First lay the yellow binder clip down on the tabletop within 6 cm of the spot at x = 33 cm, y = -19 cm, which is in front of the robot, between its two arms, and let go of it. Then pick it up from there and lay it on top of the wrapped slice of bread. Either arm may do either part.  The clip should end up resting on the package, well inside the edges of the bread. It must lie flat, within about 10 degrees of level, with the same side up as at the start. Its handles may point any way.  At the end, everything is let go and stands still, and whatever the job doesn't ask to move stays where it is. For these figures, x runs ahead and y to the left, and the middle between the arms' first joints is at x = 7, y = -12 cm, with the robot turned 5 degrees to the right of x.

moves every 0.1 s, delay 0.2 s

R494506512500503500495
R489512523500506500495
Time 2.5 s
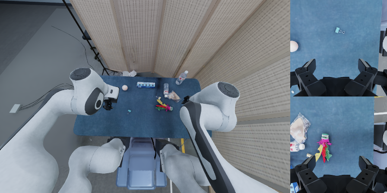C567 R571646286499600502486502401085e558564166 L445647297502600501492502400085e434563178

R483520534499507500490
R478528541497507500494
R476532545496507501500
R480526537496505501500
R481527537496505502495
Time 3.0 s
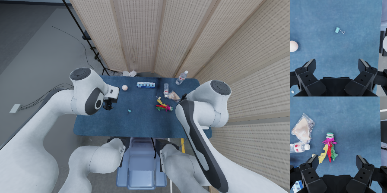C567 R568649293500600505480505402074e558561172 L445647297502600501492502400085e434563178

R481527537497506502495
R478529540498507502500
R481525533498505501500
R480529533497505501495
R480531534497506502495
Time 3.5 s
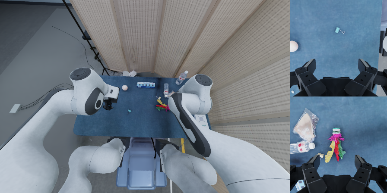C567 R563658305501600504474504404069e559556189 L445647297502600501492502400085e434563178

R479534538498506502500
R482530532498505502500
R482533532497505501495
R482536532497506501495
R481539534498506501495
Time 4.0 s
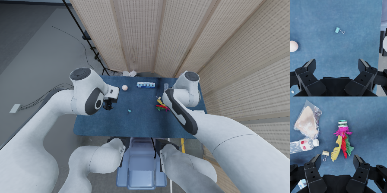C567 R558667315500600503468503405064e559555204 L445647297502600501492502400085e434563178

R485534529498505500500
R486537528498505500500
R488540528498505499500
R488543530499505498500
R490537525499504498500
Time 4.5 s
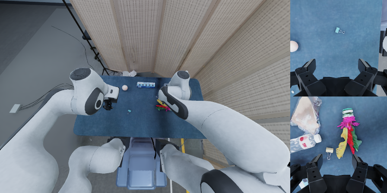C567 R553677324498600502461501408059e560557220 L445647297502600501492502400085e434563178

R489540524498504499500
R491540522498505499500
R492539520499505498500
R493537518499504498500
R494534515499503498500
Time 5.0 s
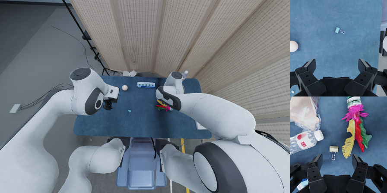C567 R550689331498600501455500411059e561561233 L445647297502600501492502400085e434563178

R496529512499503498500
R499524510499503498500
R500520508
R501518507500502498500
R501517506
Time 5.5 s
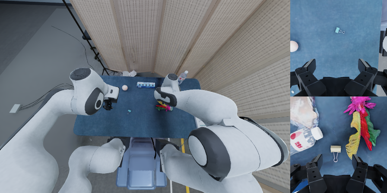C567 R548699334498600500451499413059e561565242 L445647297502600501492502400085e434563178

R500517506500502498500
R500517506
R500515506
R501512506
R501510505
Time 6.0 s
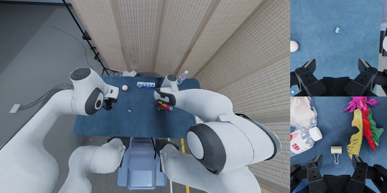C567 R547702335498600500448499414059e561566244 L445647297502600501492502400085e434563178

R501508505
R501508505
R501508504
R501508504
R500506503
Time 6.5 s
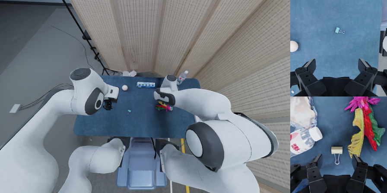C567 R547703335499600500448499415059e561567245 L445647297502600501492502400085e434563178

R500503502
hold
hold
R501498499
R501498498
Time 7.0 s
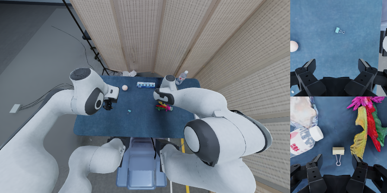C567 R547706337500600500448500414059e561568248 L445647297502600501492502400085e434563178

R501498498
R500498498
R500498498
R500498498
R500498498
R500498498
R500498498
R500498498
R500498498
R500498498
R500498498
R500498498
R500498498
R500499498
R500499497
R500500497
R500500498
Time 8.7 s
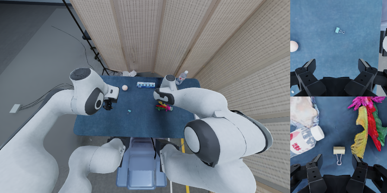C567 R548705337500600500448500414059e561568247 L445647297502600501492502400085e434563178

hold
hold
hold
hold
R503501498500500500460
R507502496500500500460
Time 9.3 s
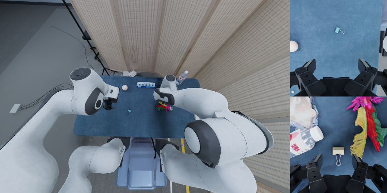C567 R548705336500600500448500414059e561568247 L445647297502600501492502400085e434563178

R511504494500500500460
R515506493500500500460
R516510494501500500476
R516513495501500501487
R513518497
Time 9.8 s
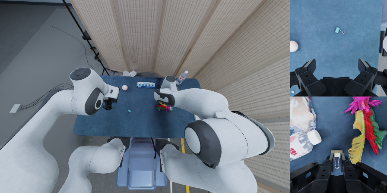C567 R549706334500600498448499415007e561568247 L445647297502600501492502400085e434563178

R510521499
R507524502
R504528505
R503528507
R503528508
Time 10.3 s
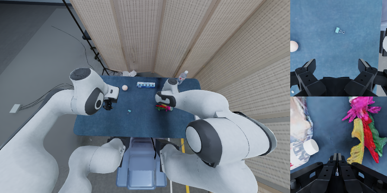C567 R552710331500600499446499416001e562568247 L445647297502600501492502400085e434563178

R503524509
R502520510
R499516512
R497513514
R492512517
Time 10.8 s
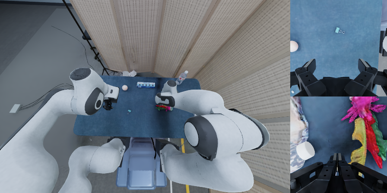C567 R552715330500600498447499415001e562570250 L445647297502600501492502400085e434563178

R488511520
R484512522
R482513523
R481513523
R482514523
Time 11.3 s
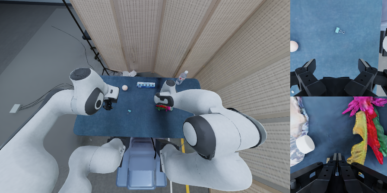C567 R549714332500600500448500415001e561570251 L445647297502600501492502400085e434563178

R484513522
R485513520
R489513518
R492512516
R496509514
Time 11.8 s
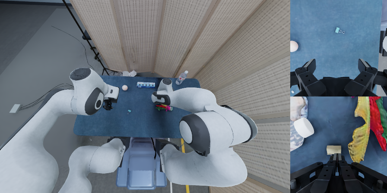C567 R543714336499600500448500415001e559572253 L445647297502600501492502400085e434563178

R498506512
R497499512499500499514
R496494512499500499509
R492490513499500500537
R489487514500500500526
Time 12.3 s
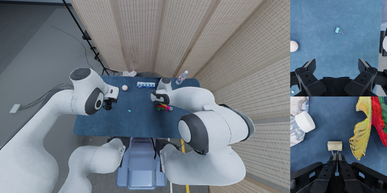C567 R541714338500600500448500415008e558573253 L445647297502600501492502400085e434563178

R489488513500500500540
R489491511500501500529
R491495509499501500517
R494499507
R496501506
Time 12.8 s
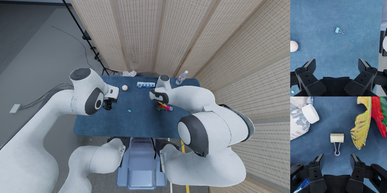C567 R538710341500600501448500414054e557572253 L445647297502600501492502400085e434563178

R498502506
R498502506
R498503506
R498504505
R498505504
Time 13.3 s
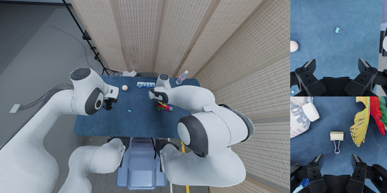C567 R537709341500600500448500415056e557572253 L445647297502600501492502400085e434563178

R498506503
R498506502
R499505502
R499502501
hold
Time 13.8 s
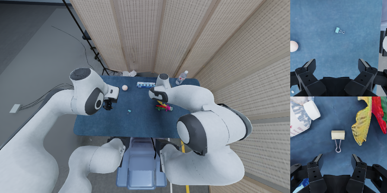C567 R537709342500600499448500415056e557573254 L445647297502600501492502400085e434563178

hold
R500498500
R500498499
R500498499
R500498499
R500498499
R500498499
R500498499
R500498499
R500498499
R500498499
R500498499
R500498499
R502496498501500500460
R505494497501500500460
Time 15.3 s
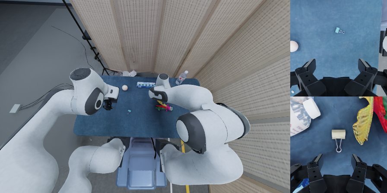C567 R537710343500600499448499415056e557574254 L445647297502600501492502400085e434563178

R509494495500500500460
R513495491500500500463
R519497487500499500479
R523499484499499500489
R527502482
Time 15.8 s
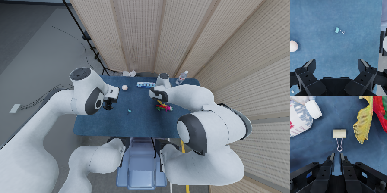C567 R538709343500600500447500415006e557573253 L445647297502600501492502400085e434563178

R529505481
R530509481
R529511481
R522509485
R518510487
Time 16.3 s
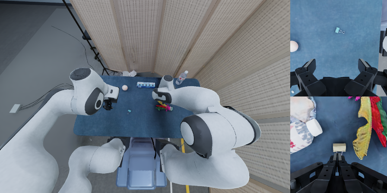C567 R546710338500600499446499416001e560571252 L445647297502600501492502400085e434563178

R514509489
R512509491
R510510492
R509511494
R508512495
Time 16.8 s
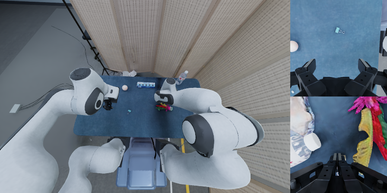C567 R550713335500600499446499416001e561571251 L445647297502600501492502400085e434563178

R507512496
R506513497
R505515498
R505514499
R505513500
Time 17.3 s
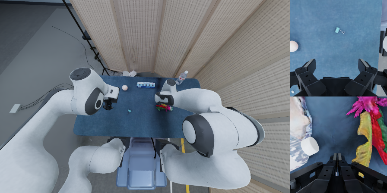C567 R551715333500600500446500416001e561571252 L445647297502600501492502400085e434563178

R505512500
R505511501
R504510501
R503508501
R501504502
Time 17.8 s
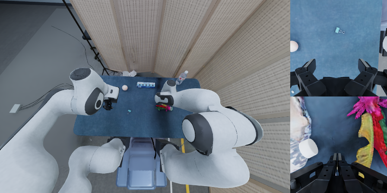C567 R552717333500600500447499415001e561572252 L445647297502600501492502400085e434563178

R500500502
R499498503
R499497503
R499497503
R499498501
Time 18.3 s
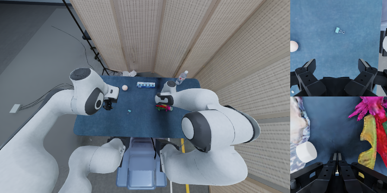C567 R553719333500600499448499415001e562573254 L445647297502600501492502400085e434563178

hold
hold
R499500498
R499500498
R499500498
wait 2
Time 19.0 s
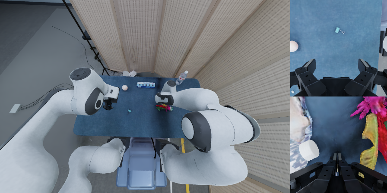C567 R553718334500600500448500415001e562573254 L445647297502600501492502400085e434563178

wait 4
R498500501
R496500502
R493500504
R490501506
R488502507
R486503509
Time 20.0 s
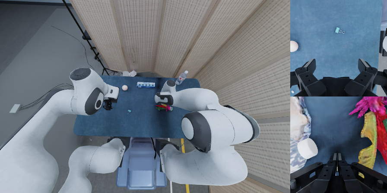C567 R551718334499600499448499414001e561573254 L445647297502600501492502400085e434563178

R486504509
R486505510
R486505510
R487505510
R488504509
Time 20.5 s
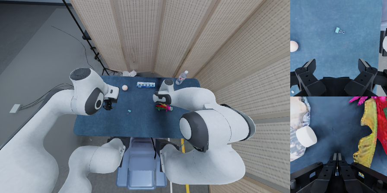C567 R547718336499600499449499414001e560574255 L445647297502600501492502400085e434563178

R489504509
R490503508
R491503507
R493503506
R495503505
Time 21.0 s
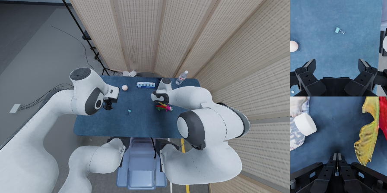C567 R543718339499600499449499414001e558575256 L445647297502600501492502400085e434563178

R498502503
R499501502
R500497502
R500492501
R498486503501501499514
R495481503501501499509
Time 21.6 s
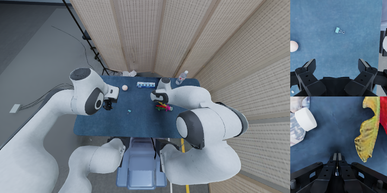C567 R542717340499600499449499414001e558575256 L445647297502600501492502400085e434563178

R492478504501501499538
R489476504500501499526
R489479503500501499540
R490484502500502499529
R493489501501502500517
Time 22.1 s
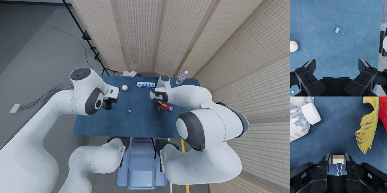C567 R539713342499600499449499414033e557575256 L445647297502600501492502400085e434563178

R496492499
R499494498
R500494498
R500494498
R500494498
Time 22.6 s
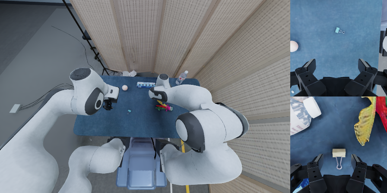C567 R537711343499600499449499414056e557574255 L445647297502600501492502400085e434563178

R500494498
R500495497
R500497496
R500499495
R501501495
R501501496
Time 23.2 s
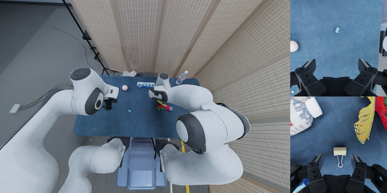C567 R537710344499600500448500415056e557573254 L445647297502600501492502400085e434563178

R501501498
hold
hold
hold
hold
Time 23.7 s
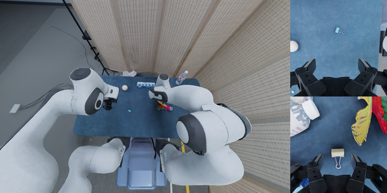C567 R537710342500600500448500415056e556573254 L445647297502600501492502400085e434563178

R500507501
R499512501
R499516501500499500500
R498518502
R498520504
R498521506
R499523507
R499523508
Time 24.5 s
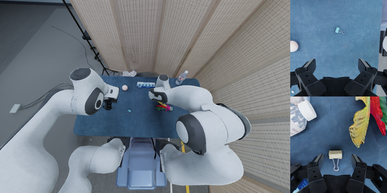C567 R537711341500600499448499415056e556573254 L445647297502600501492502400085e434563178

R499522508
R499519508
R498515508
R498513509
R498511509
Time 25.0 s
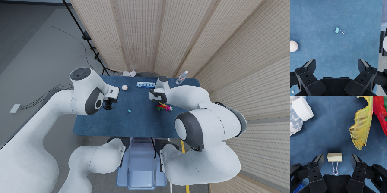C567 R537715340500600499448499415056e556575256 L445647297502600501492502400085e434563178

R499511509
R499511509
R499511509
R499509508
R499506507
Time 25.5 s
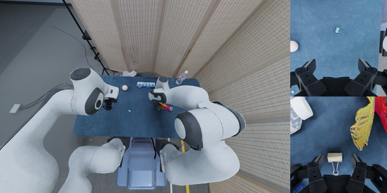C567 R537716341499600499448499415056e556575257 L445647297502600501492502400085e434563178

R500502505
R501499502
R501497500
R501496498
R501497497
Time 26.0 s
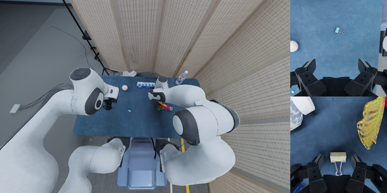C567 R536719343499600500449499414056e556578259 L445647297502600501492502400085e434563178

R501497497
R501497497
R501497497
R501497497
R501497497
R501497497
R501497497
R501497497
R501498497
R501498496
R501499497
R501500497
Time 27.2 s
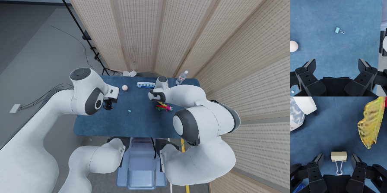C567 R536718343500600500449500414056e556578259 L445647297502600501492502400085e434563178

R500500499
hold
hold
hold
R500500501500500500460
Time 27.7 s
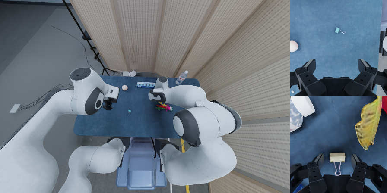C567 R537718342500600500449500414056e556577258 L445647297502600501492502400085e434563178

R500500501500500500460
R500500501500500500460
R500500501500500500463
R500501501500500500471
R500501501500500500471
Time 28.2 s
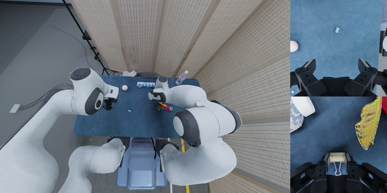C567 R537718342500600500449500414029e556577258 L445647297502600501492502400085e434563178

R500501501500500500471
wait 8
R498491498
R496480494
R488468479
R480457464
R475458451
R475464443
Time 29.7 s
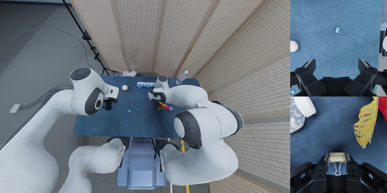C567 R536715341500600499448500414029e556575256 L445647297502600501492502400085e434563178

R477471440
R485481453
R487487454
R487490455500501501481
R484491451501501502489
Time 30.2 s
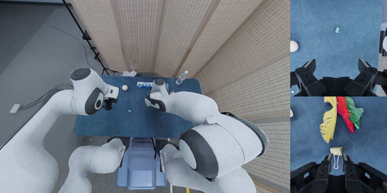C567 R528704326501600499449500414015e554566242 L445647297502600501492502400085e434563178

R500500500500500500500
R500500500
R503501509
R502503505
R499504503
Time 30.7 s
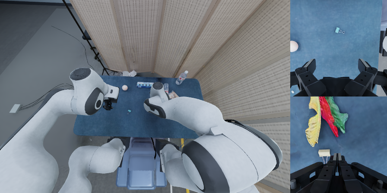C567 R526703318502600499449500414001e554563237 L445647297502600501492502400085e434563178

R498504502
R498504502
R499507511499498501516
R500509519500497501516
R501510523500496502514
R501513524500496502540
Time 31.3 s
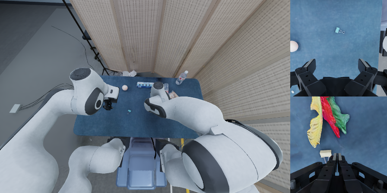C567 R526703319502600499449500414009e554563237 L445647297502600501492502400085e434563178

R501515521500497502539
R500515517500497502539
R499514515500497502529
R499512514501497502516
R499511514501498502500
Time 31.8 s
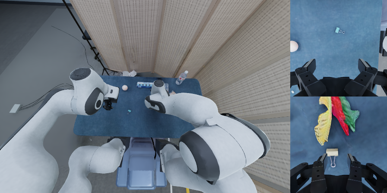C567 R528706324502600498451499413047e554566242 L445647297502600501492502400085e434563178

R499510514501498502500
R499509513
R499507511
R498506509
R498504507
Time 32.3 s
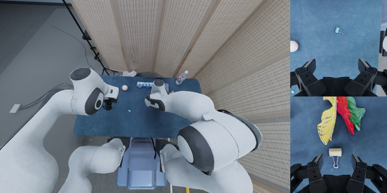C567 R528709327501600498452498412056e554568246 L445647297502600501492502400085e434563178

R498503506
R498503506
R498503506
R499503505
R499503504
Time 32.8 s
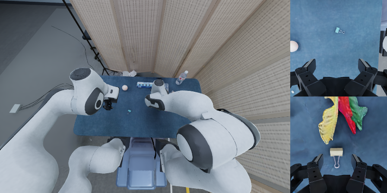C567 R528709327501600498453499412056e554568247 L445647297502600501492502400085e434563178

R499502502
hold
hold
R499499499
R499498499
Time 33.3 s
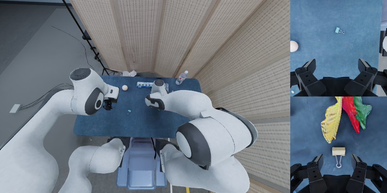C567 R528710329500600499453499411056e554569248 L445647297502600501492502400085e434563178

R499498499
R499498499
R499499499
R499499499
R499499499
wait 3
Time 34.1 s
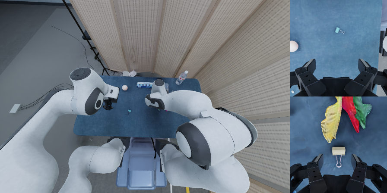C567 R527710329500600499453499412056e554569248 L445647297502600501492502400085e434563178

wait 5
R501505498
R502510497
R502514497501500500500
R503517496
R503519496
R503519497
R504518498
R504517499
R504516499
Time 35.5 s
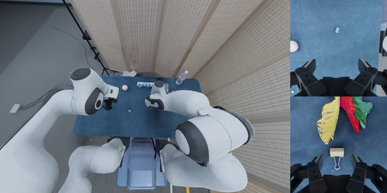C567 R527714328499600499453499412056e553570249 L445647297502600501492502400085e434563178

R504513500
R504510500
R504508500
R504506501
R504506501
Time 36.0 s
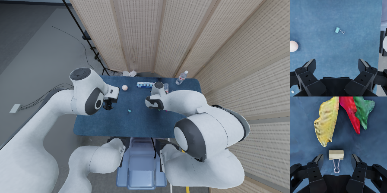C567 R527717328498600499453498412056e553572251 L445647297502600501492502400085e434563178

R504506501
R503506500
R502505499
R501503499
hold
hold
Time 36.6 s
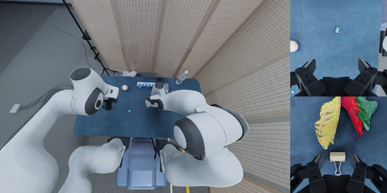C567 R528718328499600499453499412056e553572252 L445647297502600501492502400085e434563178

hold
hold
hold
hold
hold
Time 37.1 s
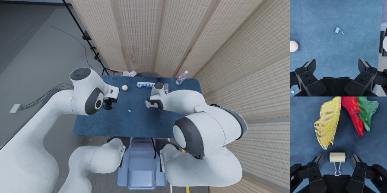C567 R528719328500600500454499411056e553572252 L445647297502600501492502400085e434563178

hold
hold
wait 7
R500498500500501499460
R500499500500501499460
R500499499500500499460
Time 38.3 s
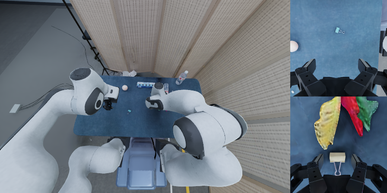C567 R528719328500600500453499412055e553572252 L445647297502600501492502400085e434563178

R500499499500500500463
R500500498500500500471
R501501498500500500471
R501501498500500500471
hold
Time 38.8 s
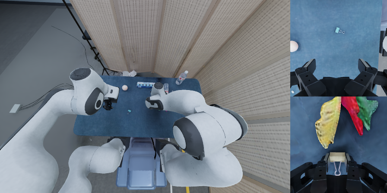C567 R528718328500600500453500412029e553572252 L445647297502600501492502400085e434563178

hold
hold
hold
hold
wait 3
R498490496
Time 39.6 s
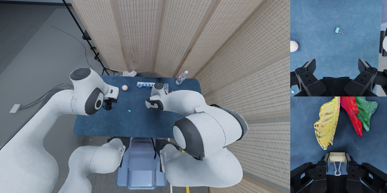C567 R528718328500600500453500412029e553572251 L445647297502600501492502400085e434563178

R496480491
R491474478
R488471466
R485471456
R485477449
R486482446
R487486445
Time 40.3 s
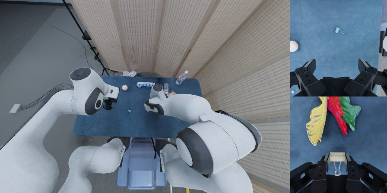C567 R525711320501600502454502411029e552567243 L445647297502600501492502400085e434563178

R490490459
R490493460
R490496460
R490498460
R490500456
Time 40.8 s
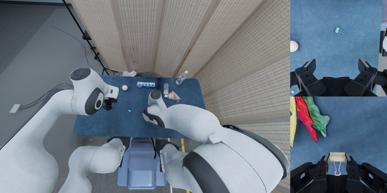C567 R521707304502600501454501411029e552561231 L445647297502600501492502400085e434563178

R490501453
R492500462
R494503463
R495505464
R496510466
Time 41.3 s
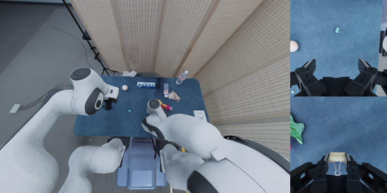C567 R518709288501600500454501411029e552558224 L445647297502600501492502400085e434563178

R496513467
R496515474
R496516481
R496516490
R495516496
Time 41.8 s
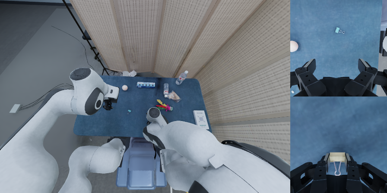C567 R518713276501600501453501412029e551558221 L445647297502600501492502400085e434563178

R494515500
R494513503
R495511504498500501527
R494509504498500500527
R494507504498500500527
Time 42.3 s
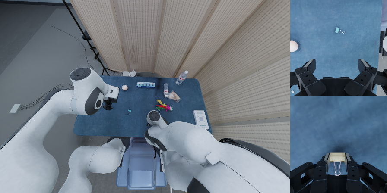C567 R518715273501600502453502412029e551558223 L445647297502600501492502400085e434563178

R494505505498500500518
R494497505498500501505
R494488505
R495480504
R496472504
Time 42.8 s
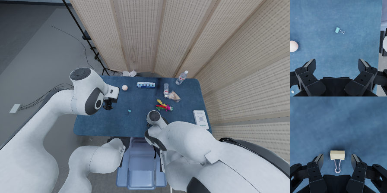C567 R518716273500600501453501412056e551558222 L445647297502600501492502400085e434563178

R498474504
R498479503
R498486501
R498492499
R499495497
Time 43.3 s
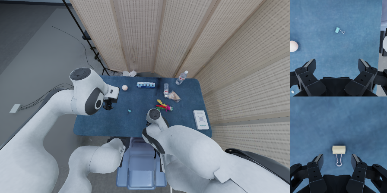C567 R517710275500600501452501412056e552557216 L445647297502600501492502400085e434563178

R499496497
R499496498
R499495500
R500496502
R501498503
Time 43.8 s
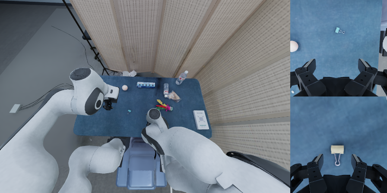C567 R517709273500600500453500412056e552556215 L445647297502600501492502400085e434563178

R501499502
R501501502
hold
hold
hold
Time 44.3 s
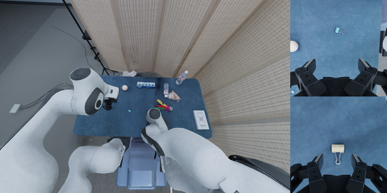C567 R517708274500600500453500412056e552556213 L445647297502600501492502400085e434563178

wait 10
R502509498
R504515497
R505520496
R505521497
R505521497
R503518497
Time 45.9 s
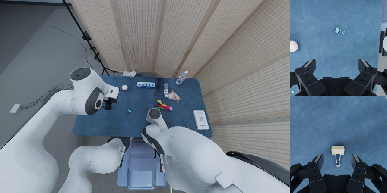C567 R518710274500600499453499412056e552557216 L445647297502600501492502400085e434563178

R502516497
R501514498
R502513499
R502511500
R502509500
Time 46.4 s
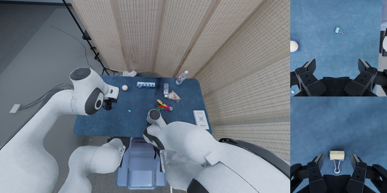C567 R519716273500600499454499411056e551558223 L445647297502600501492502400085e434563178

R500506500
R499504501
R499503501
R499502501
R499502501
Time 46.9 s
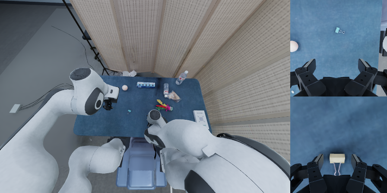C567 R519718272500600499454499411056e550559226 L445647297502600501492502400085e434563178

R499502500
R499502499
R499502498
R499501498
hold
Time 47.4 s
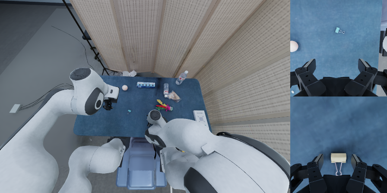C567 R519718273500600500453500412056e550559227 L445647297502600501492502400085e434563178

hold
hold
hold
hold
R501499500500501499460
R501499500500501499460
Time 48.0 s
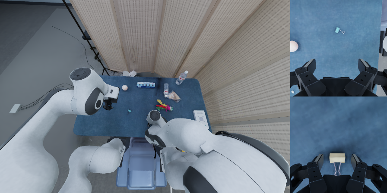C567 R519719273500600500453500412056e550560227 L445647297502600501492502400085e434563178

R500499500500500500460
R500499500500500500463
R500499500500500500471
R500499500500500500471
R500499500500500500471
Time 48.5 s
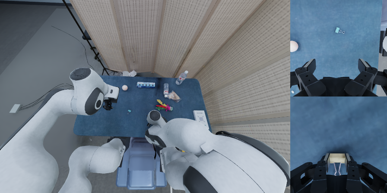C567 R519719273500600500452500412029e550560227 L445647297502600501492502400085e434563178

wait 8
R503488502
R505477504
R518464516500495499490
R531453529501491499490
R539454537502490499490
R542461539502491500490
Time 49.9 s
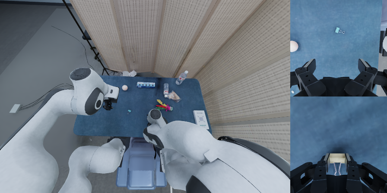C567 R520715274499600498454498411029e551558222 L445647297502600501492502400085e434563178

R541470537502492500490
R530481526500494500490
R529487526500493499490
R530490528499492499490
R535489533499491499490
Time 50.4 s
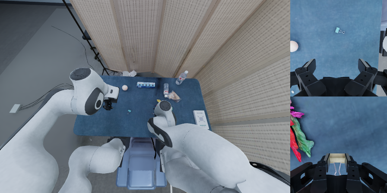C567 R533703286499600501464500407029e557556211 L445647297502600501492502400085e434563178

R531492529499493499490
R534494531499493498490
R535497533499492498490
R538499536499490497490
R532503531498492497490
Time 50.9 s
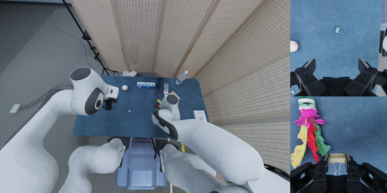C567 R542698295498600501472501404029e559556212 L445647297502600501492502400085e434563178

R534506533498492497490
R535508535498491498490
R539508539498490498490
R534509533498492497490
R535510535497493497490
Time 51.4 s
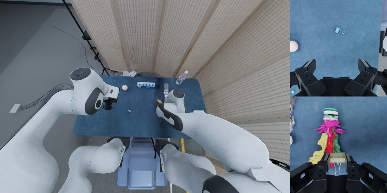C567 R552696305498600502481502402029e560556217 L445647297502600501492502400085e434563178

R536511536497492497490
R539511539497490497490
R535511533498492497490
R536513535498492497490
R537515536498492497490
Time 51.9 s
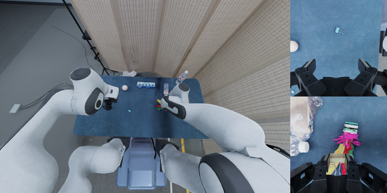C567 R562696317498600502491502400029e562558226 L445647297502600501492502400085e434563178

R540516539498491497490
R535515533497492498490
R536519534497492498490
R536522535497491498490
R536523537498491498490
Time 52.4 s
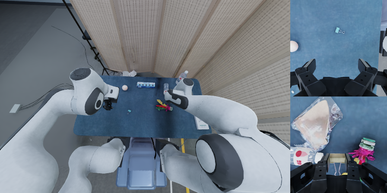C567 R572698327499600502500502400029e564562235 L445647297502600501492502400085e434563178

R530521530498493498490
R528523526498495498490
R524524522498496498490
R522523520498497499490
R522522518498497499490
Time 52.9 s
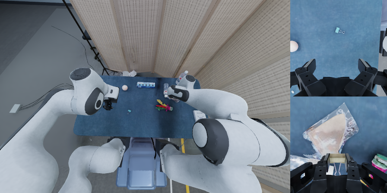C567 R581703337499600502508502400029e567567245 L445647297502600501492502400085e434563178

R520518515498498499490
R517518512
R514517509
R512517508
R511517507
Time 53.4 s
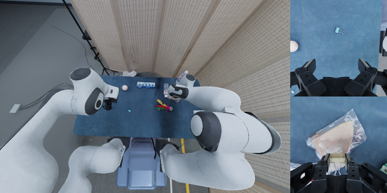C567 R584707341499600501511501401029e569571251 L445647297502600501492502400085e434563178

R512517507
R512517507
R512515507
R512512507
R511510507
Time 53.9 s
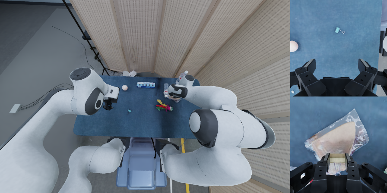C567 R585711342499600499511500401029e569573253 L445647297502600501492502400085e434563178

R511509506
R510508506
R510508505
R510508505
R507507504
R504504503
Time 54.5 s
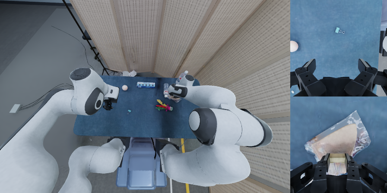C567 R586712342499600499511499401029e570574255 L445647297502600501492502400085e434563178

R501501501
hold
R500497499
R499497499
R499497498
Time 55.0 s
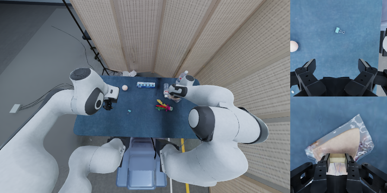C567 R588714344499600500511500401029e571576256 L445647297502600501492502400085e434563178

R499497498
R499497498
R499497498
R499497498
R499497498
R499497498
R500497498
R500498498
R500498497
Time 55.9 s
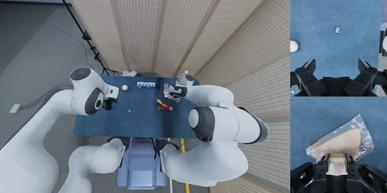C567 R588714344500600500512500401029e571576256 L445647297502600501492502400085e434563178

R500499497
R500500496
R500500496
R500500497
R500500498
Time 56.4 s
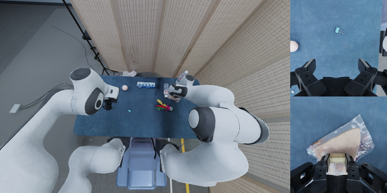C567 R588713344500600500512500401029e570575256 L445647297502600501492502400085e434563178

hold
hold
R500500500500500500527
R500500500500500500527
R500498500500500500527
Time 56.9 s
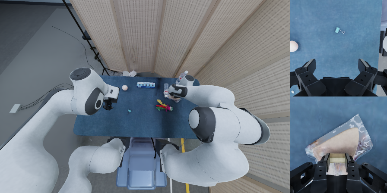C567 R588713343500600500511500401029e570575256 L445647297502600501492502400085e434563178

R500496500500500500517
R500488500
R500481500
R500466499
R500453499
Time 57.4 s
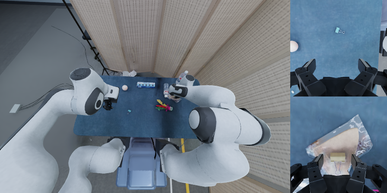C567 R588712343500600500511500401056e570574255 L445647297502600501492502400085e434563178

R499443499
R499439499
R499456499
R499475499
R499494500
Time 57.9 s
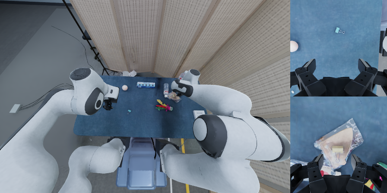C567 R588695343500600500511500401056e569568247 L445647297502600501492502400085e434563178

R499505500
R499508500
R500507502
R500506504
R501505505
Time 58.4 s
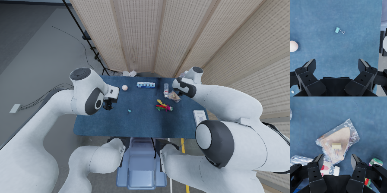C567 R587690342500600500511500401056e568566242 L445647297502600501492502400085e434563178

R501504505
R501503506
R501502506
R501501506
R501500505
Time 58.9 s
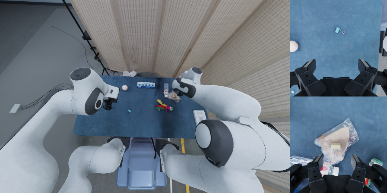C567 R587691342500600499511499401056e568566243 L445647297502600501492502400085e434563178

R501499503
R500499502
hold
hold
hold
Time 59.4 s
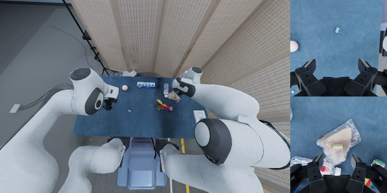C567 R588691343500600500511500401056e569566244 L445647297502600501492502400085e434563178

hold
hold
hold
hold
hold
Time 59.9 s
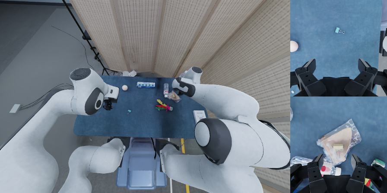C567 R588691344500600500511500401056e569566244 L445647297502600501492502400085e434563178

hold
hold
hold
hold
hold
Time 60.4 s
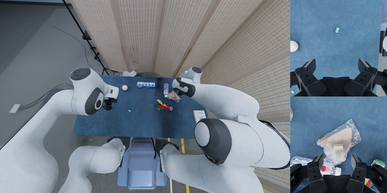C567 R588691344500600500511500401056e569566244 L445647297502600501492502400085e434563178

hold
hold
hold
hold
hold
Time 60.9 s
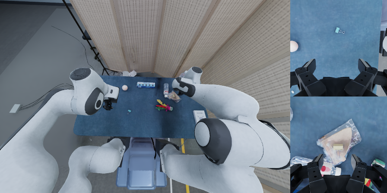C567 R588691344500600500511500401056e569566244 L445647297502600501492502400085e434563178

done
